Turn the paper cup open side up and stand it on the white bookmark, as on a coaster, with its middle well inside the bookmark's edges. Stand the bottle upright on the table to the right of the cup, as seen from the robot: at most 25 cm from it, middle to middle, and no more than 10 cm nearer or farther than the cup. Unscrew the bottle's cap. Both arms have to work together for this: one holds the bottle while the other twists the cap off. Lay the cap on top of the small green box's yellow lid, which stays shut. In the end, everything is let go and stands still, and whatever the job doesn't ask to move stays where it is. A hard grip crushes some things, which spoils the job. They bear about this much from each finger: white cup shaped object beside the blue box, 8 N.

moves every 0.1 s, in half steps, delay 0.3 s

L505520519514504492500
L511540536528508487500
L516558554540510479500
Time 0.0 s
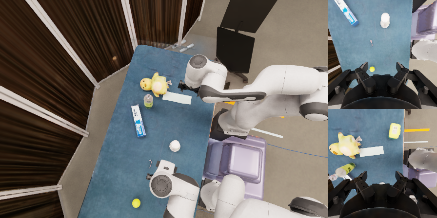C572 R540754353503600500594497467085e651667317 L499751233499600501595501468085e612668197

L519574559547512475500
L520580563549514475500
L518580563549514475500
L519578565547514475500
L519576565547514475500
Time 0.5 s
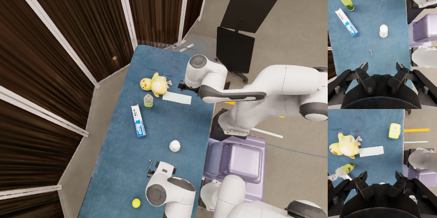C572 R540754353503600500594497467085e651667317 L501758241510597523593499464085e606666195

L517576564547514475500
L517576564547514475500
L514578562545514476500
L514578561545514476500
L513576559545514476500
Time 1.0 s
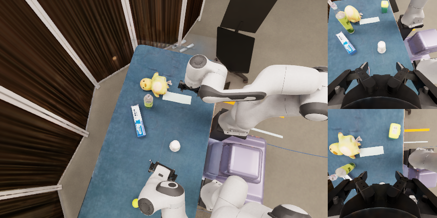C572 R540754353503600500594497467085e651667317 L505770253527582550589498455085e590662194

L510570555545514476500
L509574558538514478500
L508576556530512482500
L506566546521510486500
L509560541513508493500
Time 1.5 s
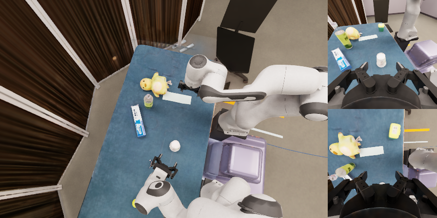C572 R540754353503600500594497467085e651667317 L510781263540562568586500450085e571660202

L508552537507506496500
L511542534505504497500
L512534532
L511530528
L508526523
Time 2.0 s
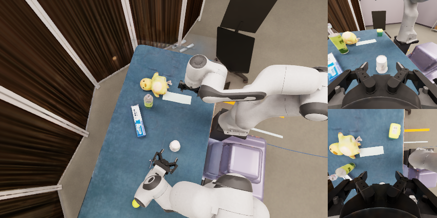C572 R540754353503600500594497467085e651667317 L512792271546551572584500446085e554663216

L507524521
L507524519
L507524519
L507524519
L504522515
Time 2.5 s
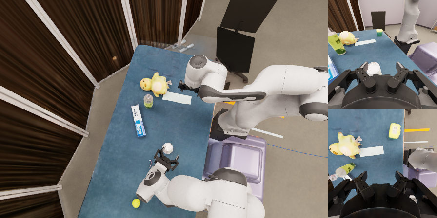C572 R540754353503600500594497467085e651667317 L514795274547550573584500446085e551664220

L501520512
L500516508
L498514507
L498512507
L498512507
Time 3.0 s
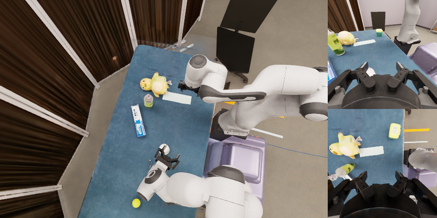C572 R540754353503600500594497467085e651667317 L516797276548549573584499445085e550665222

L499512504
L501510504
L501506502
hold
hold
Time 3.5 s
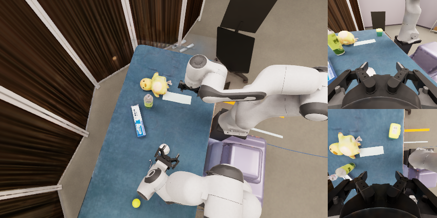C572 R540754353503600500594497467085e651667317 L515798277548550573584500445085e549665223

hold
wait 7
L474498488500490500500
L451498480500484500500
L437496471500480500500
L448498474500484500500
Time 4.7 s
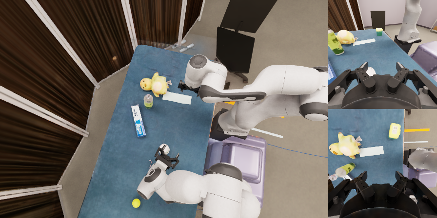C572 R540754353503600500594497467085e651667317 L515799277548550572584500445085e548666224

L455500477499486498500
L462502481499488496500
L463504485499490496500
L465504484498490494500
L469504485498490494500
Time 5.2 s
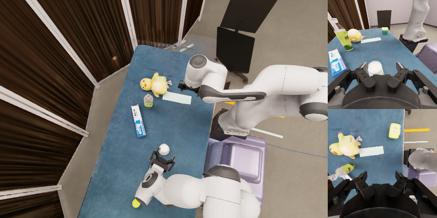C572 R540754353503600500594497467085e651667317 L507798274540551577588502453085e547666222

L474504488500492494500
L476504488500492494500
L477502490500492494500
L477500490500492494500
L483500490500494494500
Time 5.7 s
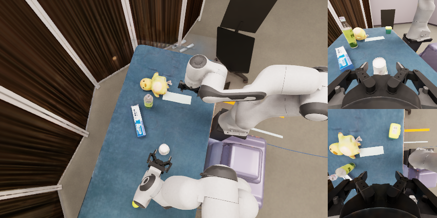C572 R540754353503600500594497467085e651667317 L501799271535551578591502458085e546666222

L488500493500496494500
L493500496500498494500
L495500497500498494500
L495500497502498493500
L497500497502498493500
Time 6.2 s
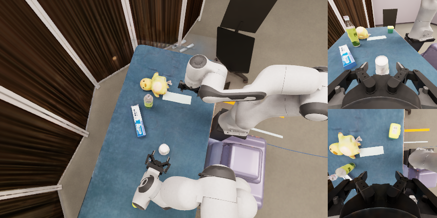C572 R540754353503600500594497467085e651667317 L499799270533551579592502460085e545667222

L497500497502498493500
L497500497
hold
hold
hold
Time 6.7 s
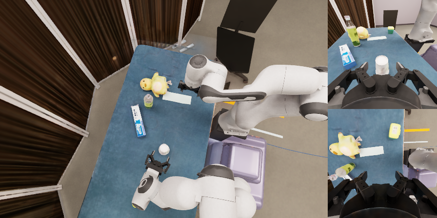C572 R540754353503600500594497467085e651667317 L499799270534550580592500461085e544667223

hold
hold
L510514524
L520530546
L523532548
L531542554
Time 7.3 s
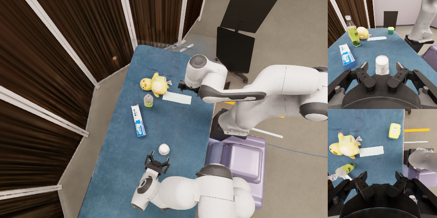C572 R540754353503600500594497467085e651667317 L498799270534550580592500461085e543668224

L527546549495504505500
L524544543496502507500
L522540538496502507500
L519536532496502507500
L517532527496504507500
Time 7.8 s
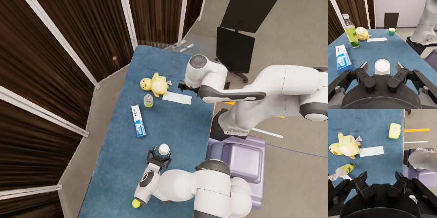C572 R540754353503600500594497467085e651667317 L501803279534548581592498462085e541670228

L514528521496504507500
L511524520496504507500
L507520513496502507500
L507520513496502507500
L508522514496502507500
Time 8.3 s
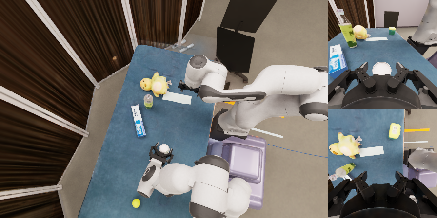C572 R540754353503600500594497467085e651667317 L505807285535548581592498462085e540672232

L508522516496502507500
L510522514496504507500
L507518511496504507500
L504516507496504507500
L503514503496502507466
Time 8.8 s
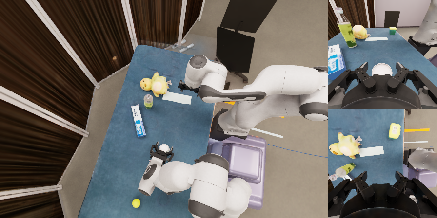C572 R540754353503600500594497467085e651667317 L505808287534548581593497462085e540672233

L503514503496502507466
L503514503496502507470
L505512503498502507479
L504508501499502504488
L504504499
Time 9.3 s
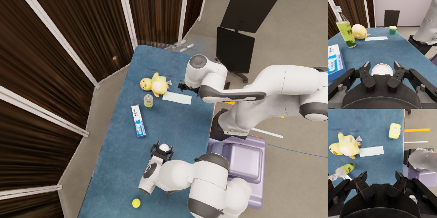C572 R540754353503600500594497467085e651667317 L505809287534549580592498462067e539673233

L503502497
L503502497
L503502497
L503502497
L503502497
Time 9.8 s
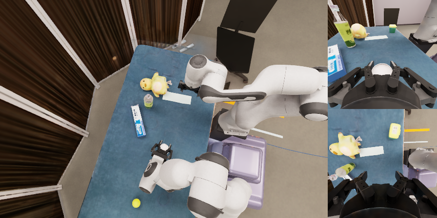C572 R540754353503600500594497467085e651667317 L506810288534550580592500461050e540673234

L503502497
L503502497
L503502497
L503502497
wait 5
L500486500
L500474500
L500444500
L500416500
L501384502
L500362500
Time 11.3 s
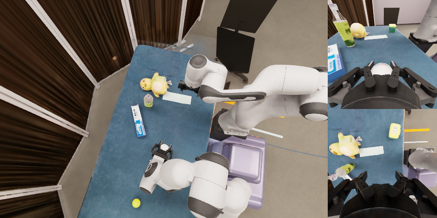C572 R540754353503600500594497467085e651667317 L506810287533550580592500461050e541671232

L499386498
L503418495
L507452494
L509472494
L507480494
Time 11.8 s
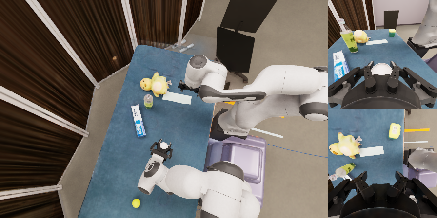C572 R540754353503600500594497467085e651667317 L505795289533550580592502461050e549666225

L503482495
L499484498
L500488500
L501494502
hold
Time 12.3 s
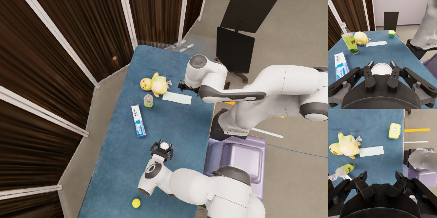C572 R540754353503600500594497467085e651667317 L506792287534550580592500461050e553664222

hold
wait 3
R491500490486500504500 L499470502513498495500
R482498480473500509500 L499440504527498491500
R480498478471498509500 L497436505529496491500
R475496475464496511500 L493420504535494491500
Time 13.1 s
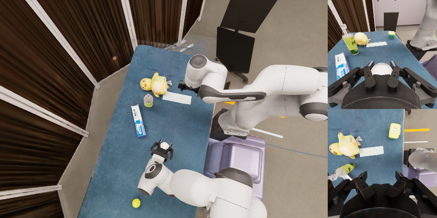C572 R540754353503600499594497467085e651667317 L506791288534549580592500461050e554663220

R468498471460496512500 L491408504539492492500
R470498473465496509500 L489422505535492493500
R468498473463496510500 L487416505538490494500
R465498468459496511500 L487410507542490493500
R470498473465496509500 L489424507536490495500
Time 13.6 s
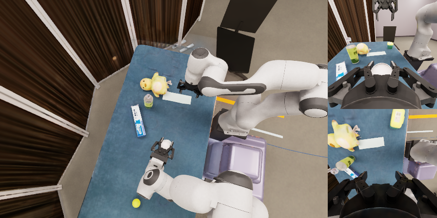C572 R537753349496598479594497467085e650667321 L508778288537531588592499461050e554663217

R470496473461496510500 L489420505540488494500
R467496469457496511500 L489412507543488491500
R473496474465496509500 L489430505536488495500
R472494472463494510500 L488430503540488494500
R471492466457494511500 L486426504544486493500
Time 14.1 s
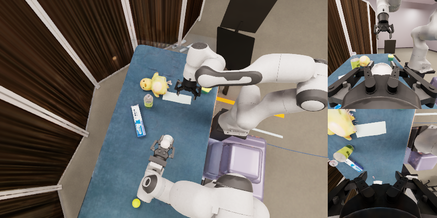C572 R532753344489590458595496468085e646665326 L508763290536508593593500464050e555662215

R467490461450494513500 L487420505551486489500
R466492463448494514500 L485424506552486486500
R464492464446494514500 L483430506552484486500
R462492464446494516500 L481436507552484486500
R460492465448494515500 L482436509552484486500
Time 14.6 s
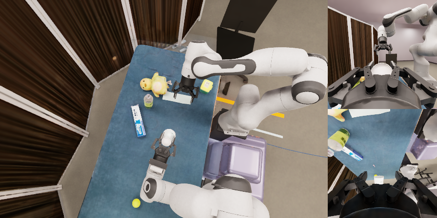C572 R528752339483575436595496470085e641663332 L509747291532481593594501467050e554663215

R460494467448494515500 L482438509552484486500
R461494469448494515500 L480438509552484486500
R461494471448496515500 L479438507552484486500
R462496473448496515500 L481462505537486490500
R462496475449496517500 L480484501521486494500
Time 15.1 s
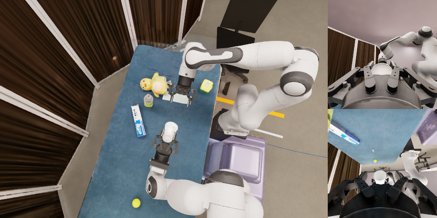C572 R522750332478548415596496472085e630661338 L509732293525449583596500471050e549665219

R463498477449496517500 L479500497510488499500
R465500478451496517500 L480504495506488500500
R461498469451496517500 L481504497506488500500
R459498461453498516500 L481504497506488500500
R465502470466498513500 L485506500504492501500
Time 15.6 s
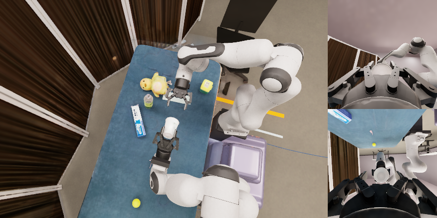C572 R518747326476515404597496475085e612660341 L509727294520437575596499473050e546666223

R472500470468498512500 L490506501
R476494471470498512500 L494504502
R480490470468498512500 L496502501
R484496477478498510500
R487498481479500507500
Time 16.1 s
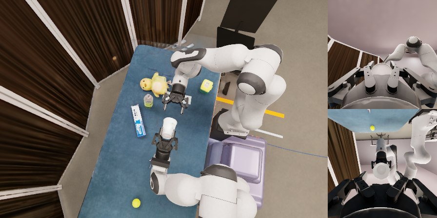C572 R513746320476490403597497476085e594663340 L506728293517436575597499478050e545667223

R488496485481500507500
R488492485482500509500
R487494483482500509500
R487494483480500509500
R490496484482500509500
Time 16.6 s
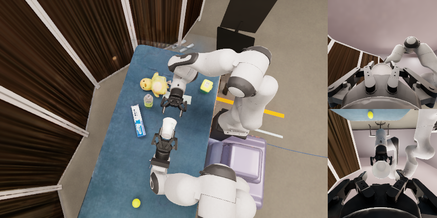C572 R512744315478476405597498477085e585666339 L506727293517435575598500478050e544667223

R491500490485500506500
R493502496491500504500
R492502502495502503500
R493500504495502503500
R493498504495502503500
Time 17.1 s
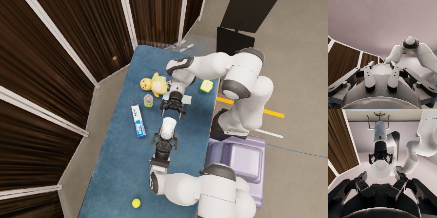C572 R511743312479468408598499478085e581668338 L506727293517436575597500478050e544667223

R495498503497502503500
R495500503
R497502503
hold
hold
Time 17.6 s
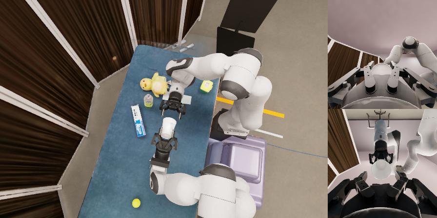C572 R511743313479467408598499478085e579668338 L506727293517436575597500478050e544667223

hold
hold
hold
hold
R498492478
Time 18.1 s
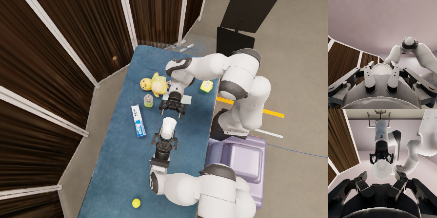C572 R510744313479466408597500477085e578669338 L506728293517436575597500477050e544667223

R498488459
R497488457
R498486453
R498486453
R499486455
R502486458
R503488464
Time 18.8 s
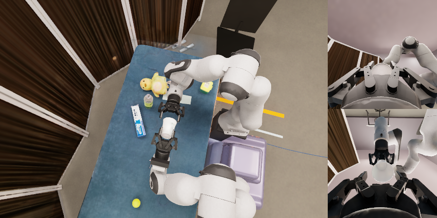C572 R509742308480464409598501479085e578669337 L506728293517436575597500477050e544667223

R503490470503502495500
R501490473503502495500
R501492473502502493500
R501492471502502493500
R502492475504502493500
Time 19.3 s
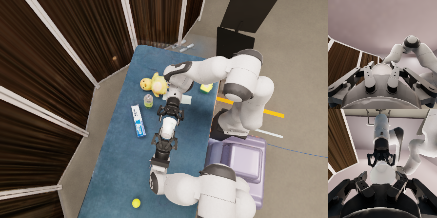C572 R508740303481464409598502478085e581667336 L506728293517436575597500477050e544667223

R503494479504502493500
R504494484504502493500
R505494486502502493481
R505496488502502491481
R505498488502502491485
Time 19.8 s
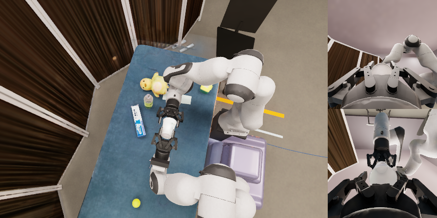C572 R507740301481464409598503478085e582667335 L506728293517436575597500477050e544667223

R503496489502502493493
R504496493
R505496497 L503498503
R503496497 L503498503
R503496497 L503498503
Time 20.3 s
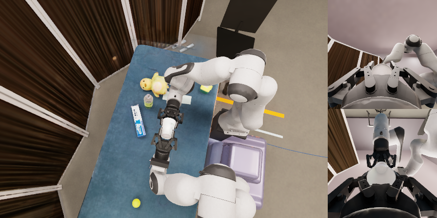C572 R507740300478466409597500477067e584666335 L506728293517436575597500477050e544667223

R501498498 L503500503
R501498498 L503500503
R501498498 L503500503
R501498498 L503500503
R501498498 L503500503
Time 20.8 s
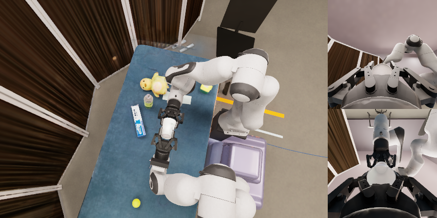C572 R508739300478466409597499477067e586665335 L506727293517436575597500477050e544667223

R501498498 L503500503
R501498498 L503500503
L503500503500498500534
L503502503500498500534
L501502502500498500531
R497504505 L498500499500498500522
R497504505 L498500499500498500513
R497504505 L498500499500498500505
R497504505
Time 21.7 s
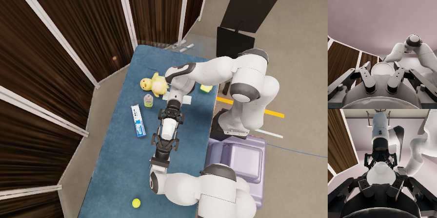C572 R508739299479465409597500478067e585665335 L507727293518436574597500476080e544667223

R497504505
R497504505
R497504505
R497504505
R497504505
R497502505
R499502504
R499502504
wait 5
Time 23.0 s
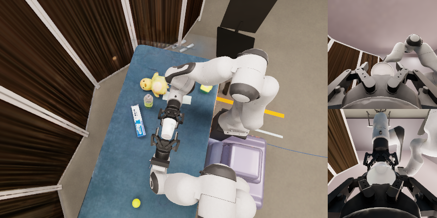C572 R508739299479466409597500477067e585665335 L506728293517436575597500477084e544667223

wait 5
R507508519 L492502469
R512514538 L484506440
R513518550 L482506424
R516520562512496505500 L471520419494502502500
R517522566525492508500 L462536425488504503500
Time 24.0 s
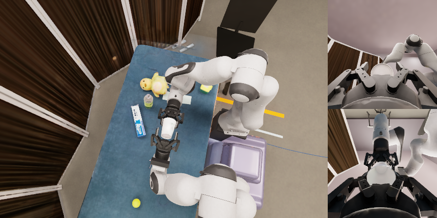C572 R508740301478466408597499477067e585666336 L505728292517436575598500478084e544667222

R517518566534488510500 L457554470479508507500
R512516563538488511500 L451568511470512510500
R510514553538490511500 L455572541468514510500
R511512549538490511500 L457574557466516511500
R512510546536490511500 L459576566464516511500
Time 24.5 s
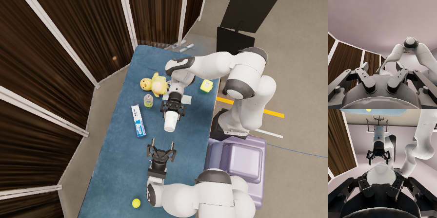C572 R512744311483475405598503482067e584666338 L500731281516441579598500481084e543667219

R514510548536492511500 L461578572464518511500
R513510550536492511500 L459580573463518510500
R514510552538492511500 L457580573463518510500
R513510550536492511500 L456582571461516510500
R513510550536492511500 L456584571461516510500
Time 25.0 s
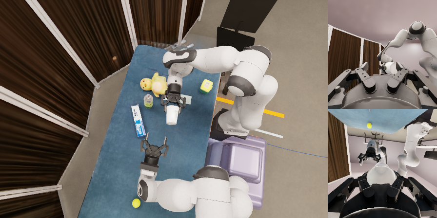C572 R514748322492498400599512492067e587665340 L492743293522462590597502477084e541669223

R513510550536492511500 L456584571461516510500
R514510552536492511500 L458584571461516510500
R514508552536492513500 L456586571461516510500
R514508552536492513500 L456586571461516510500
R514508552536492513500 L456588569461516510500
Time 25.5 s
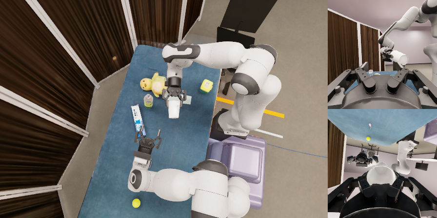C572 R517751332498520402599517501067e591664341 L484754305527485595596503473084e539671228

R514506552536492511500 L456590569461516508500
R514506552534490512500 L456590569461516508500
R514506552534490512500 L454590572461516508500
R514508552535492514500 L454592572461516508500
R514510552535492514500 L453594572459514509500
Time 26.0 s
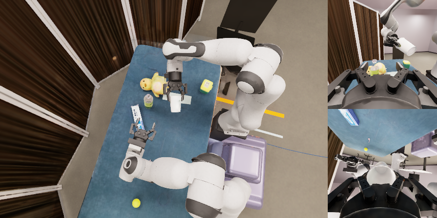C572 R519754341503539408597520511067e596663341 L477764316531506595595503469084e537674234

R513508550535492514500 L453594572459514509500
R515510558539490515500 L466576552469512506500
R517512564545486515500 L477558533480510503500
R517514566548486517500 L487544514488510501500
R515514564550484516500 L490536503490508501500
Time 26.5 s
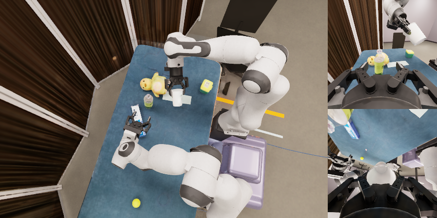C572 R522757353507561421595520523067e602661341 L469776330533529590593502465084e535679242

R515520558548484519500 L494532500491508498500
R517528551548484519500 L494528500491506498500
R520540544548486519500 L494524500494506500500
R521550540548486519500 L496518499
R520566528541488516500 L496510499
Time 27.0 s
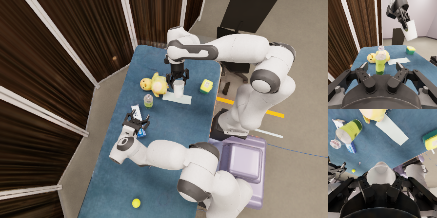C572 R524761367509581443591516538067e608660340 L468779332535533588593501463084e533682245

R517580516537490515500
R515590511533492514500 L502496499
R513568501523494510500 L504492499
R509570496521496509500 L506492498
R505574495523496509500 L506492498
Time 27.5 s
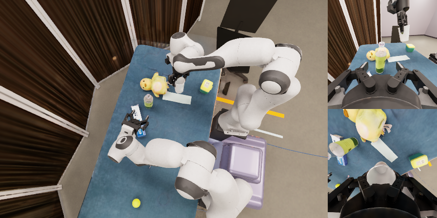C572 R527774377507596472585509552067e614660339 L467783332537535586592500461084e532684247

R503584495525496510500 L506494498
R502574491520498507500 L504494499
R504570491518500506500 L504496499
R500560494516500506500 L503496497
R499552496516500506500 L501496498
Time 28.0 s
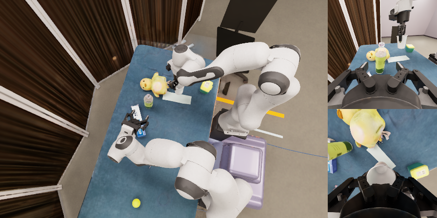C572 R528788377504599485581505558067e612660338 L467782332537535586592500460084e532684247

R501546496514502507500 L501496498
R500538494512502505500 L504496499
R500530494510504506500 L504496499
R498526494507504504500 L504498499
R498522494507504504500 L504500499
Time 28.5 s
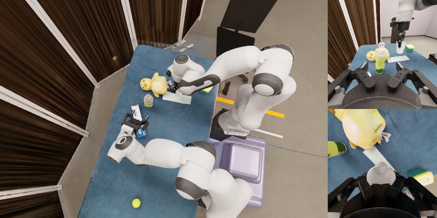C572 R528798377503600494579502561067e606660338 L467782332537535586592500460084e532684247

R498522494507504504500 L504500499
R498522494508504506500
R498518494507504504500
R500512494505504505500
R500506492503504503500
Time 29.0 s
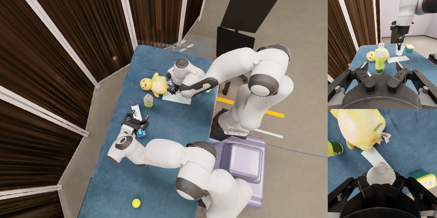C572 R528802377502600498579500561067e603661338 L467781332537535586592500460084e532684246

R498502492503504505500
R498502492503504505500
R498502492501506504500
R500502492
R500500494
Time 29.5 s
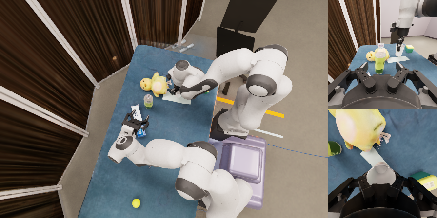C572 R528803378501600500579499562067e602661338 L468781331537534586592500460084e532684246

R498498494
R498496494
R498496494
R499496496
R499496496
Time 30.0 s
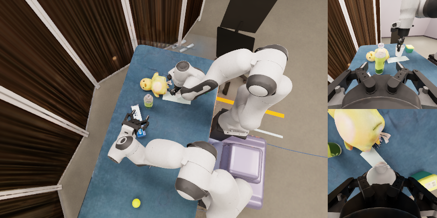C572 R528804377501600500580499560067e602661338 L468781331537534586592500460084e532684246

R499496498
hold
hold
hold
hold
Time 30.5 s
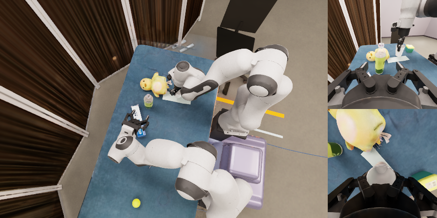C572 R527803377500600500580500560067e602661338 L468781331537535586592500461084e532684246

hold
R499518498
R497534497
R496544499
R495542503
R494542508504494499500
R492538510504494499500
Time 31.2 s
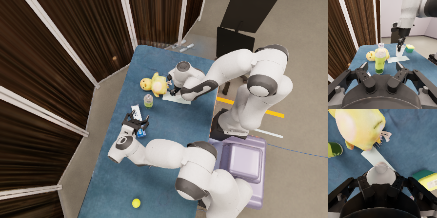C572 R528805375500600498581501558067e601661338 L468781331537535586592500461084e532684246

R490536509504494501500
R490534509502494499500
R491530506502494499500
R492530508502494499500
R490530509502494499500
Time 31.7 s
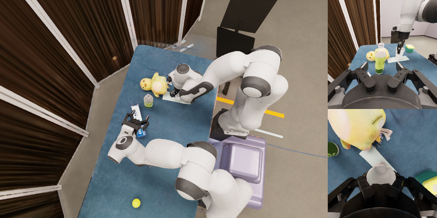C572 R528810375500600499582501558067e596662338 L468781331537535586592500461084e532684246

R490528509502494499500
R490524511502494499500
R490518511504494499500
R489514513504494499500
R488512511502494501500
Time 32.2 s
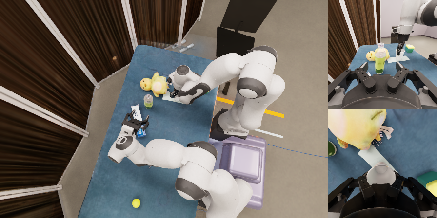C572 R528813375500600498582501558067e592663337 L468781331537535586592500461084e532684246

R488512511502494501500
R490512511
R495510512
R498506509
R500506506
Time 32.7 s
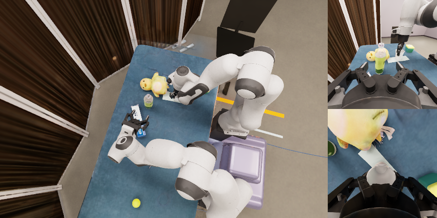C572 R527814375499600499580501560067e591664337 L468781331537535586592500461084e532684246

R502506506
R501506504
R503506503
R503506503
R503506503
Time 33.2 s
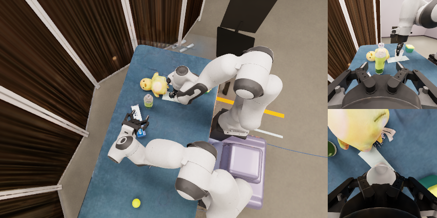C572 R526814376499600499580501560067e589664338 L468781331537535586592500461084e532684246

R503504503
R502504501
R504504501
R504502501
hold
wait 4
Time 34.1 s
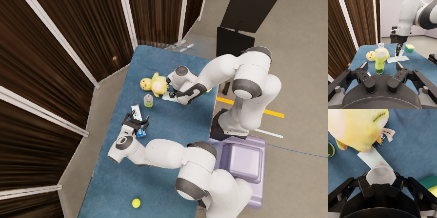C572 R526815376500600500580500560066e588664338 L468781331537535586592500461084e532684246

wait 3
R501498498500500500519 L508518523
R501498498500500500519 L514536546
R501498496500500500516 L515540550
R501498496500500500508 L516552562
R501498496 L514562571
R501498496 L507556560
R501468496 L499542544
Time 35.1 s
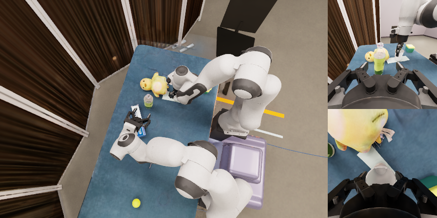C572 R527815377500600500580500560085e589664338 L471784337538535586592500460084e532685248

R499436496 L492528525
R501436496 L487516514
R500416494 L486512510
R502406491 L487510507
R504410491 L487512507
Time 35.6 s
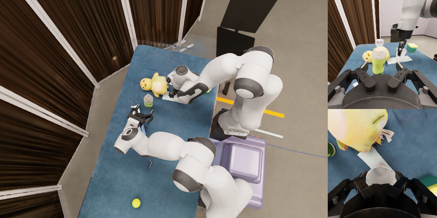C572 R526811377500600501579500561085e593663338 L473790343538535586591500459084e531689252

R506402498 L491512506
R510398508 L493512504
R512392515 L496506501
R510414516
R513422528501514498500
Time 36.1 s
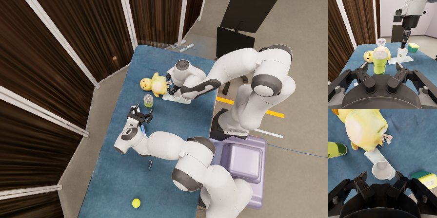C572 R526796376499600499579501561085e609660338 L472791344537535586592500461084e530690252

R519432534501524498500 L504496501
R521442540503538495500 L504496501
R519450543503548497500 L504496499
R519454541503554497500 L504496499
R519458541503556495500 L501496498
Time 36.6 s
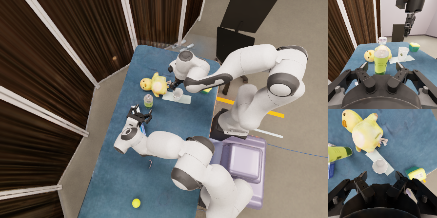C572 R529782380498600498584502554085e621660337 L471792345537535586592500461084e530691253

R519460543503556495500 L501496498
R520458544503556495500 L501496498
R521458548503556495500 L501498498
R523458550503558495500
R524458552503558495500
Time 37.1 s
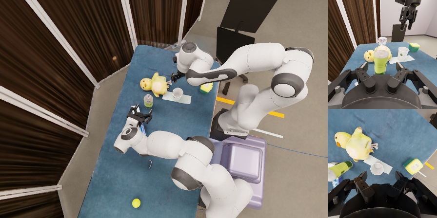C572 R532776387498600498597502523085e625660335 L471792345537535586592500461084e530691253

R524458552503558495500
R524458552503558495500
R524458552503558495500
R524458552503558495500
R524460552501558496500
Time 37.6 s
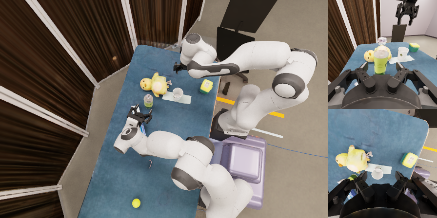C572 R535771395498600499600502491085e627660334 L472792345537535586592500460084e530691253

R523460550501558496500
R523460550501558496500
R521460550501558496500
R521460550501558496500
R519460551499558496500
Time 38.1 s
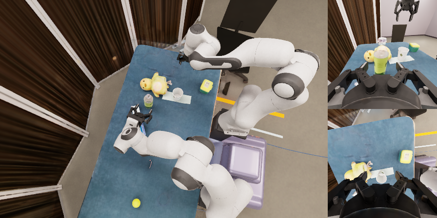C572 R540765405498600499590501457085e628660333 L472792345537535586592500460084e530691253

R519462551499558496500
R517464551499560496500
R515466552499560496500
R513466550497560497500
R513468550497560497500
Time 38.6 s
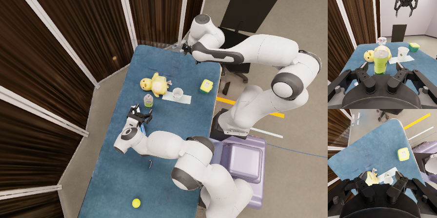C572 R546757415498600501567502426085e628660332 L472792344537535586592500460084e530691253

R514468552497560497500
R514468552497560497500
R512468553495560497500
R512466553495560497500
R512466553495560497500
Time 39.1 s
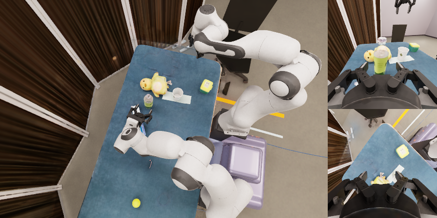C572 R550751424498600502537502407085e626660333 L472792344537535586592500461084e530691253

R512466555495560497500
R511470551495556497500
R508474547495550497500
R506478540497542497500
R501486529497530497500
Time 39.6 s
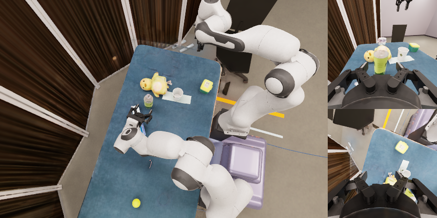C572 R554745433498600502503502400085e623659334 L472791344537535586592500461084e530690253

R500488525495526497500
R499490521495524497500
R500488523496524499500
R500488523496524499500
R500488523496524499500
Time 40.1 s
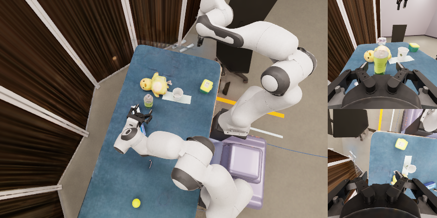C572 R556743437499600502486502401085e620659336 L472791344537535586592500461084e530690253

R502488522496524499500
R498490517498518499500
R497494513498512499500
R494496508498508499500
R493498506495506497500
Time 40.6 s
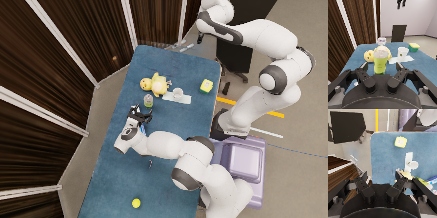C572 R558741440499600502473501404085e619659337 L472791344537534586592500461084e530690253

R493498506495506497500
R493498506496506499500
R494498508
R497500505
hold
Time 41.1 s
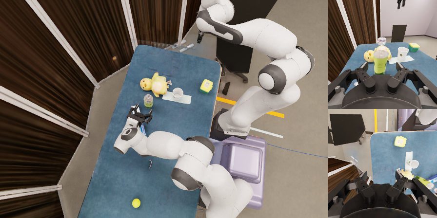C572 R557740441499600501471500404085e618660337 L472791344537534586592500461084e530690253

hold
hold
hold
hold
L507514527
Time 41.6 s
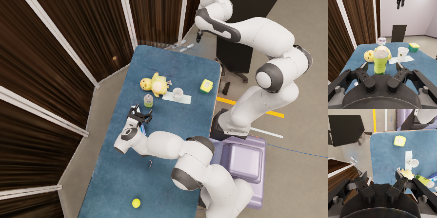C572 R557740442500600500470500405085e617660339 L472791344537534586592500461084e530690253

L513526550
L514534562
L511538567
L506540564
L501538560
L498536554
L496532547
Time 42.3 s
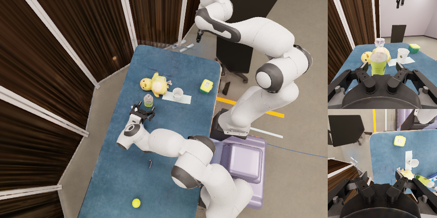C572 R557740442500600500470500405085e617660339 L477794351538534586591500460084e531692255

L494528541
L490526534
L490524532
L492524531
L492526533
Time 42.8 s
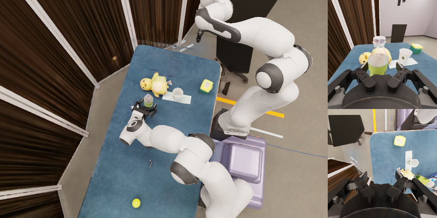C572 R557740442500600500470500405085e617660338 L479796357538534586591499459084e531694257

L494526534
L493526531
L491524527
L489522521500496500460
L487520520500496500460
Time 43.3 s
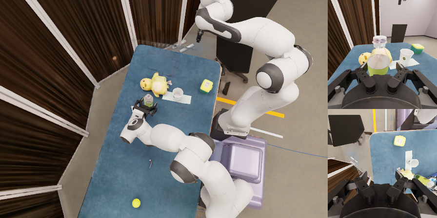C572 R557740442500600500470500405085e617660338 L480797359538534586591500459084e531695258

L489520519501496502460
L488520518501498502460
L492518517499498502460
L495516512499500502460
L495516505499500502460
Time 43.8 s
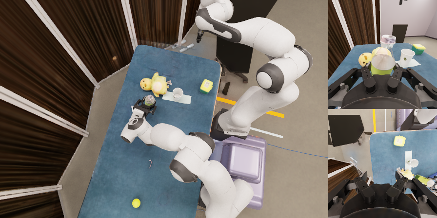C572 R557740441499600500470499405085e617660338 L479797360537533586592499460061e530696259

L496516499499500502460
L497516497
L497516495
L497516495
L497516495
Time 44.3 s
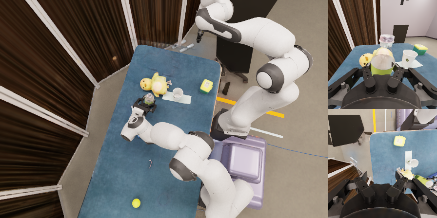C572 R557740441499600500470499405085e617660338 L478797363537533587592500461058e531697260

L497516495
L497516495
L497516495
L497516495
L496516493
L498516492
L498516492
L498516492
L498516492
L498516492
L498516492
L498516492
L498516492
L498516492
L498516492
L498504492
L498492492
L498452492
L498414492
L500374492
L505346488
L512336482
L517338477
L522384472
L525432469494502500490
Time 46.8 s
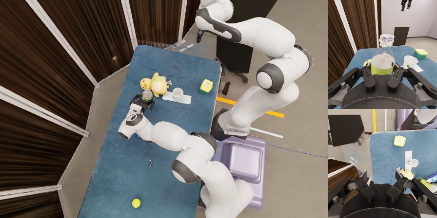C572 R557740441499600500470500405085e617660338 L475781366536532588592501462058e533692257

L526470466494502500490
L527492468493502498490
L524494471496504499490
L522488474
L519484477
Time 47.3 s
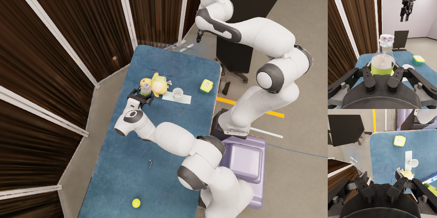C572 R557740441499600500470499405085e617660338 L475768366536533588593501462058e537684253

L514482482
L509486487
L507494494
hold
L501506502
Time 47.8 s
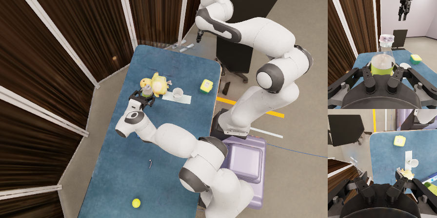C572 R557740441499600500470499405085e617660338 L478766362537535586592501461058e538682251

L499506504
L497504505
L497502505
L497502505
L495502505
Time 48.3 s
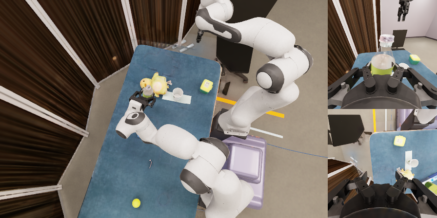C572 R557740441499600500470499405085e617660338 L479766361537534586592500461058e539681250

L495502505
L495504505
L517502527
L539500546500504500490
L555498562
L564498572500504500490
L563498577
L556498574500500500490
L554498575
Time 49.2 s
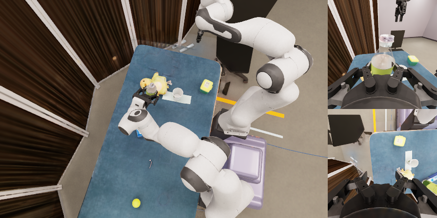C572 R557740441499600500470499405085e617660338 L485766366540534585590500457058e540682252

L554498575500498500490
L552498573
L554498575500498500490
L555496577499498498490
L553496575501498498490
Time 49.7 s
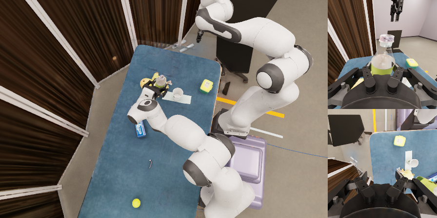C572 R557740441499600500470499405085e617660338 L499766379544535583588500453058e544682256

L553498577501498498490
L553498577502498499490
L553498577
L555498579500498500490
L555496579
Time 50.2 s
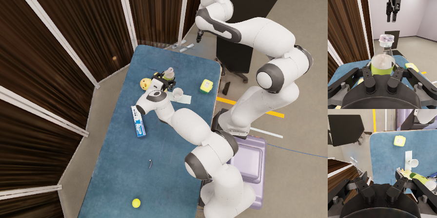C572 R557740441499600500470499405085e617660338 L513765392548535581586500449058e547685261

L553496577499498498490
L554502579499498498490
L555506579499500498490
L553510577
R484512479499500498461 L545532571500498500490
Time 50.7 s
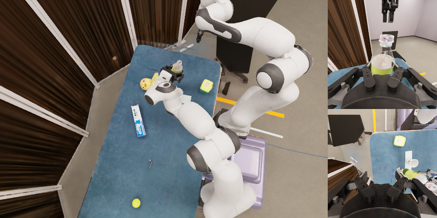C572 R557740441499600500470499405085e617660338 L526765404551535579584500446058e550689266

R469526459499500498461 L537550563
R460532448502500499464 L524558552500498500490
R452538436502502499473 L510570539
R452538426502504499482 L497576530
R459532428502506499490 L491570523502494501490
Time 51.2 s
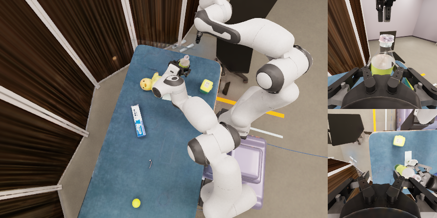C572 R554743439500600499472499404065e617660338 L538771414553535577583499444058e552695272

R458532424 L489574521504494501490
R457532422 L489574519506492500490
R461528429 L489566519506492500490
R461536429 L488560518506492500490
R464540433 L486548518507494502490
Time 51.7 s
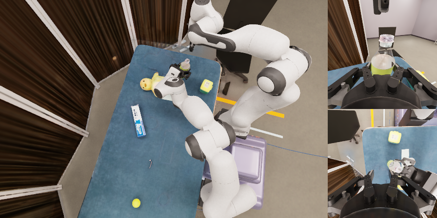C572 R546751429501600499472500404046e616659336 L539784415554536576582498443058e551703276

R470538440 L486534518507494502490
R479540452 L486526518506492500490
R487538464 L486518518506492500490
R492536475 L488514516506492500490
R494524483 L488508516506494500490
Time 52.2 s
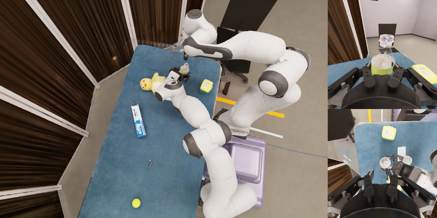C572 R538760417501600500472500404046e616659335 L539796416554536576582498443058e549710279

R493522487 L489508513504494501490
R491520490 L488508511504494501490
R491522490 L490508509504494501490
R492522492 L490508509504494501490
R492522492 L490508509504494501490
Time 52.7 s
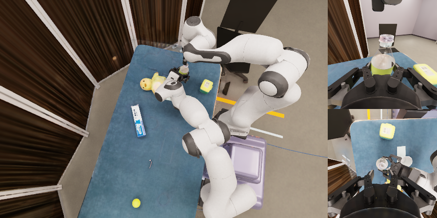C572 R538765415501600500472500404046e616659335 L539797416554535577582498443058e549712280

R492520492 L490508509502494501490
R492520492 L491508506
R492514492 L495508503
R492508492499506502500 L496508501
R492502492499506502500 L498508499
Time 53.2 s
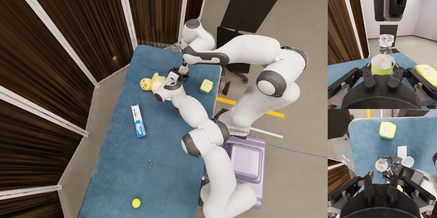C572 R538769415501600501472501404046e614659336 L538797418552534578583499445058e548712280

R492500492499506502500 L498508499
R492498492499506502500 L497508497
R492498492499506502500 L497506497
R492498494 L497506497
R494498493 L497506497
R497498497 L497506497
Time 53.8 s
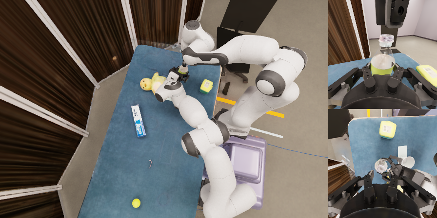C572 R537770415501600501472501404046e614659336 L538797418552534579584499445058e548713280

L497506497
L497506497
L497506497
L497506497
L498506499
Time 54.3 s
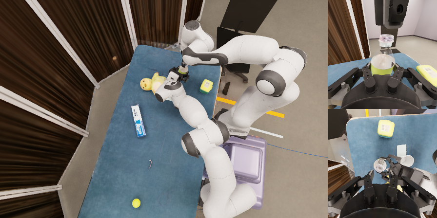C572 R537770414500600500470500405046e614659336 L538797418552534579584499445058e548713280

L497506497
R504506501 L497506497
R509512504 L497506497
R512514505 L498506499
R512518505 L497506497
R510520506 L497506497
R507520504 L499506496
R505522505 L499506496
R503524505 L499506496
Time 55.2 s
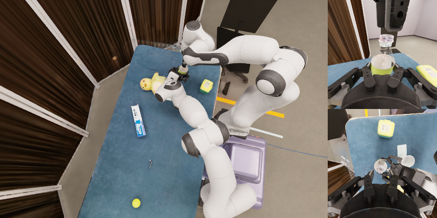C572 R538772415499600500469500405046e614659336 L538797418552534579584499445058e548713280

R503522505 L499506496
R503518505 L499506496
R502514506 L499506496
R502510506 L499506496
R502510506 L499506496
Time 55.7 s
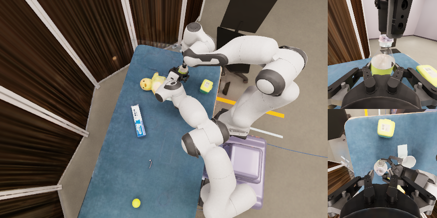C572 R538774414499600500468500405046e614659337 L538797418552534579584499445058e548713280

R502510506 L499506496
R502510506 L499506496
R502508506 L499506496
R502504506 L499506496
R501500504 L499506496
R501496504 L499506496
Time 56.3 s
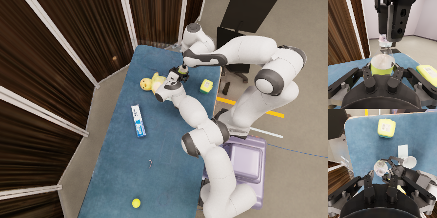C572 R539775415500600500469500405046e613660337 L538797418552534579584499445058e548713280

R501496504 L499506496
R499496504 L499506496
R499496502 L499506496
R498496501 L499506496
L499506496
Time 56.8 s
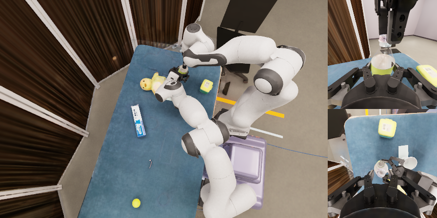C572 R539776415500600500470500405046e612660337 L538797418552534579584500445058e548713280

L499506496
L499506496
L499506496
R499500498499500498460 L499506496
R499500498499500498460 L499506496
R502500499499500498460 L499506496
R502500499499500498466 L499506496
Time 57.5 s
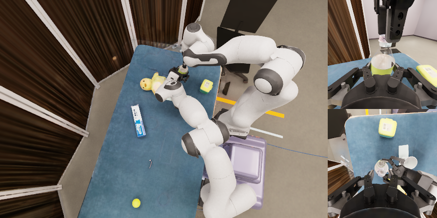C572 R539775415500600500470500405045e612660337 L537797418551534579584500445058e548713280

R502500499499500498474 L499506498
R502500499499500498474 L499506496
R502500499499500498474 L499506496
L499506496
L499506496
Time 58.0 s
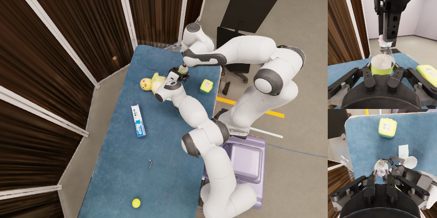C572 R538775415500600500470500405026e612660337 L537797418551534579584500445058e548713280

L499506496
L499506496
L499506496
L499506496
L499506496
L499506496
L499506496
L499506496
R502500499500454500490 L499506496
R502500499500406500490 L499506496
R502500499500374500490 L499506496
R502500499500396500490 L499506496
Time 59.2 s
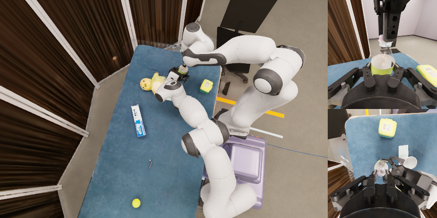C572 R538775415500600500474500403026e612660338 L537797418551534579584500445058e548713280

R502500499500384500490 L499506496
R501500498500368500490 L499506496
R501500498500356500490 L499506496
R501500498500386500490 L499506496
R503500497500380500490 L499506496
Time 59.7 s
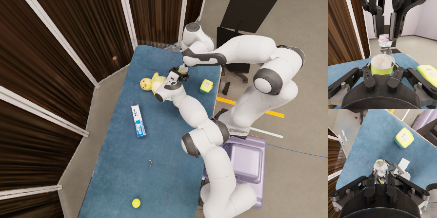C572 R538775415500600500543500410026e612660338 L537797418551534579584500446058e548713280

R503500497500368500490 L499506496
R503500497500356500490 L499506496
R503500497500388500490 L499506496
R503500497500382500490 L499506496
R503502497501368502490 L499506496
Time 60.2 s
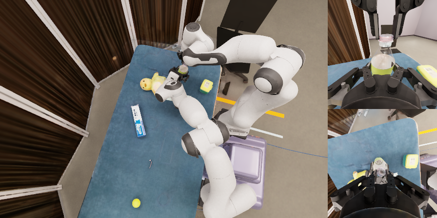C572 R538775415500600500595500469026e613660338 L537797418551534579584500446058e548713280

R503504497501356502490 L499506496
R503508497501388502490 L499506496
R503498497502430501490 L499506496
R503490497502464499490 L499506496
R503480497502480499490 L499506496
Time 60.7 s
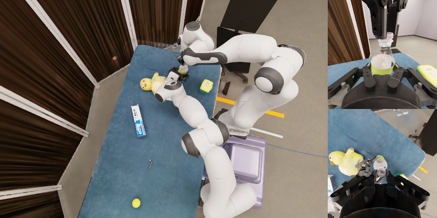C572 R538774415500600499590500544026e613660339 L537797418551534579584500446058e548713280

R503472497501488502490 L499506496
R503474497501492502490 L501506496
R501480498501494504490 L501506496
R499488498503494503490 L501506496
R499492498 L501506496
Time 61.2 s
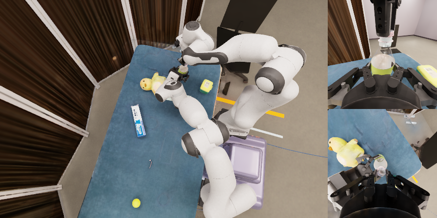C572 R539772415501600499583499556026e614660339 L537797418551534579584500446058e548713280

R499494498 L501506496
R499494498 L501506496
R499496496 L501506496
R499496496 L501506496
L501506496
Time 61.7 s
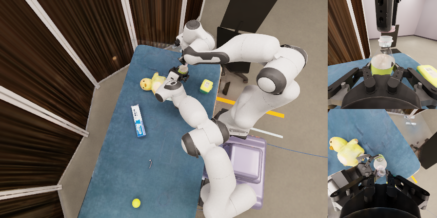C572 R539771415501600500582499557026e615660338 L537797418551534579584500446057e548713280

R501502496 L501506496
R501504498 L501506496
R500504500 L501506496
L501506496
R497502503 L501506496
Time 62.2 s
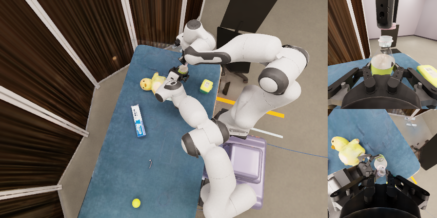C572 R539770415500600500581500558026e617660338 L537797418551534579584500446057e548713280

R497502503 L501506496
L501506496
L501506496
L501506496
L501506496
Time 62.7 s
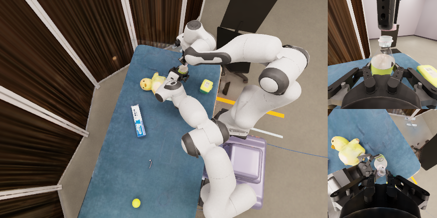C572 R539771415500600500581500558026e617660338 L537797418551534579584500446057e548713280

R512478497 L501506496498502501527
R520456491498502499490 L501506496498502501527
R548458477 L501506496498502501527
R573466464493502498490 L505498497500502500520
R594480455493504496490 L506482500502502499511
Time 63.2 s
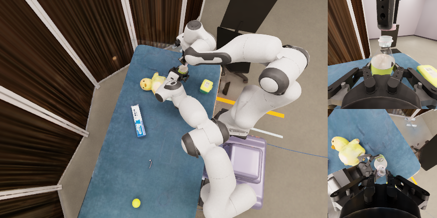C572 R539770415500600501581500558026e618660337 L537798418551534579584500446061e548713280

R577490462493504498490 L505472505
R580496457495504497490 L507472502
R583498454495504497490 L508478500
R592500449495504495490 L510484497
R572498461495504497490 L509492496
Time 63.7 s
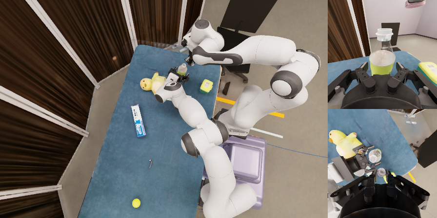C572 R550766410500600498581501559026e630660333 L536800418550535579584501446085e548714281

R576500460495504497490 L496492478
R582502458495504497490 L486490460
R593508453493504496490 L474484447
R595524453493504496490 L463478437
R592536456493502496490 L462476431
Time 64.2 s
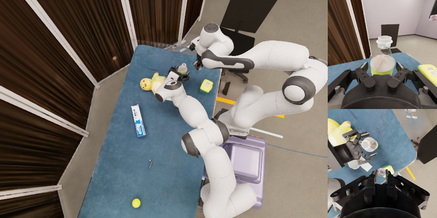C572 R561768404502600496581501559026e640662327 L537798418551534579584501446085e548712280

R586546457493502498490 L463476429
R566562466493502498490 L467476428
R548576477495502497490 L471476429
R530586488 L474476430
R522594496497502497490 L478472429
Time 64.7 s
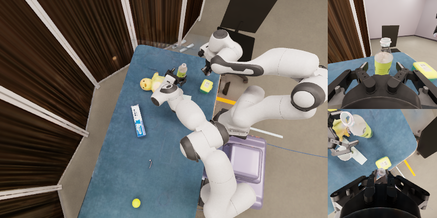C572 R577776395505599491581501558026e648665321 L530793409550534580585500447085e545705275

R517600504495502495490 L479468427
R515604511494502493490 L483464426
R514576513496500493490 L489474443
R510546514496500493490 L496464437
R505520513498502494490 L501460434
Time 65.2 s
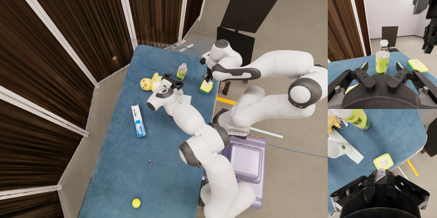C572 R579790392503599489582504558026e645664324 L525789400551534579584499446085e544698270

R502506514 L503456431
R500498515 L501464442
R500498515 L501468446
R501498512 L502472452
R500500508 L503476456
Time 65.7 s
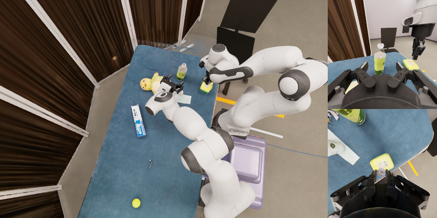C572 R581798392506599488581502558026e637662330 L524781390551534579584499446085e545689263

R501500504 L502478460
L501482465
L500484469
L499486471
L499486471
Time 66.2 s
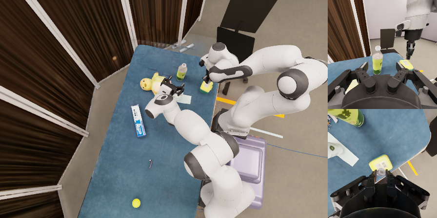C572 R581798394506599489582501557026e636661331 L525776385551534579584499446085e547683258

L497486472
L498490476
Re512502505 L497494480
Re512502505 L496498485
L497500488
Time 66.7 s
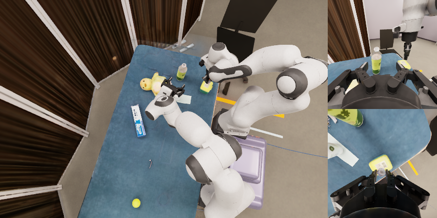C572 R581798394506599488582502557026e635661331 L525774382551534579584499446085e548681256

L495500489
R504496501 L496500491
R502498501 L496498493
hold
hold
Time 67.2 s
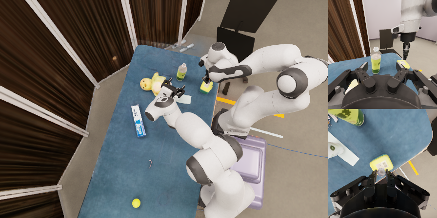C572 R580798394506599487582502557026e636661331 L525774381551534579584500446085e548680255

hold
hold
hold
hold
R499518498
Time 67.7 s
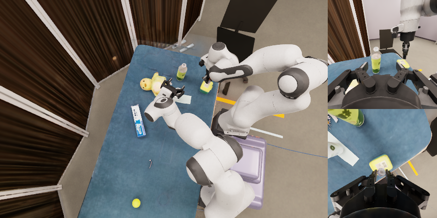C572 R581798394506599488582502558026e637662331 L524773380551534579584500446085e548680255

R498530499
R496542499
R494540502
R495542503
R495538503
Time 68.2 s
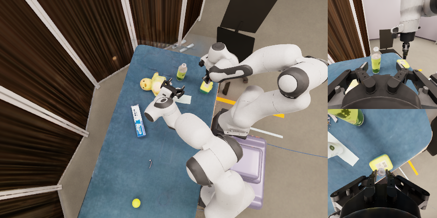C572 R581799394506599487582502557026e636662332 L524773380551534579584500446085e548680255

R495536503
R495534503
R494534502
R494534502
R494530502
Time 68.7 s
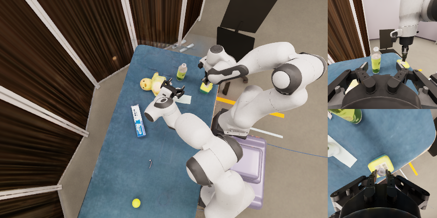C572 R581803394508599488582501558026e631661336 L524773380551534579584500446085e548680255

R497524503
R497518503
R497514503
R495512503
R495512503
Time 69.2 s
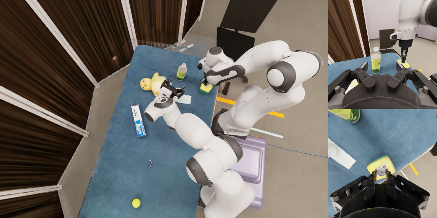C572 R580807394508599488582500557026e627660338 L525773380551534579584500446085e548680255

R497512503
R501510502
R502506499
hold
hold
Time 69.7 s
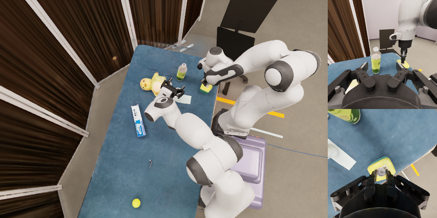C572 R580808394506599488582502557026e625660339 L525773380551534579584500446085e548680255

hold
hold
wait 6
R498498501498500501524
R498498501498500501524
R500498500500500500524
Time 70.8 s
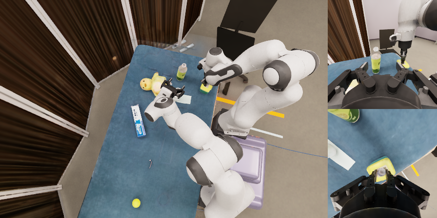C572 R580808394507599488582501557026e624660340 L525773380551534579584500446085e548680255

R500498500500498500517
R500500500500498500509
hold
hold
hold
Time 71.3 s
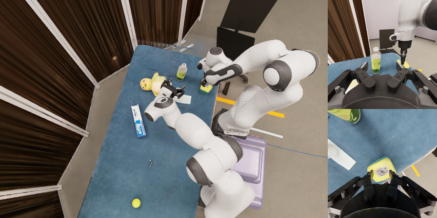C572 R580808394506599488582502557050e625660339 L525773380551534579584500446085e548680255

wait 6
R502482501
R502462501
R502418501
R502378506
R503344510504504499500
R505328511506506500500
R506370509506508500500
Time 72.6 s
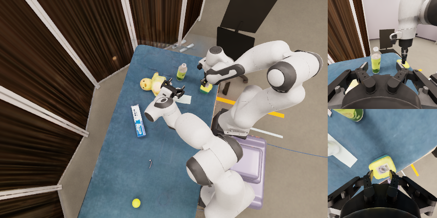C572 R579802393507599485580503560050e632661335 L525773380551534579584500446085e548680255

R510418508508508500500
R514464505506508498500
R516488504505506495500
R516496504504506493500
R516498504504506491500
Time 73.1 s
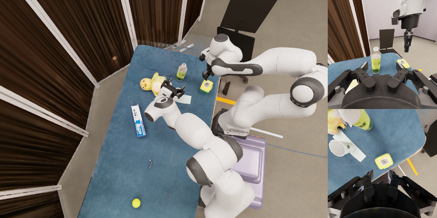C572 R578781393503599486580506559050e648666324 L525774380551534579584500446085e548680255

R514498505504504493500
R509498504503504495500
R505500503
hold
hold
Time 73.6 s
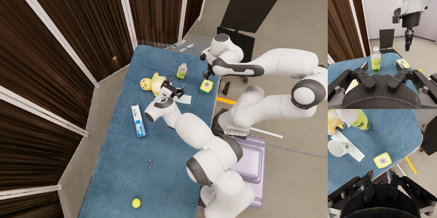C572 R579781394506599487581503558050e649666323 L525774380551534579584500446085e548680255

hold
hold
hold
hold
hold
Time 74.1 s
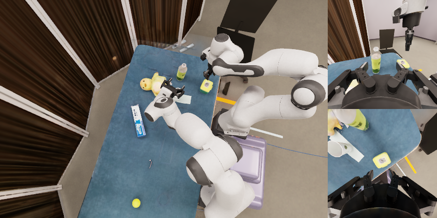C572 R580781394506599487582502557050e649666322 L525773380551534579584500446085e548680255

hold
hold
hold
hold
hold
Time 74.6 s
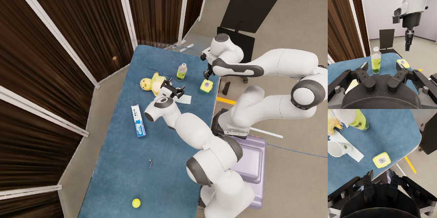C572 R580781394507599487582502557050e649666322 L525774380551534579584500446085e548680255

hold
hold
hold
hold
hold
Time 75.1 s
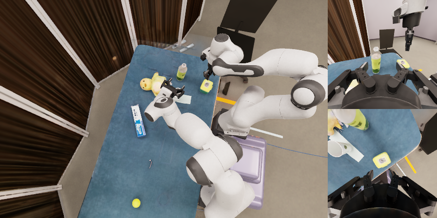C572 R580781394507599487582502557050e649666322 L525774380551534579584500446085e548680255

done
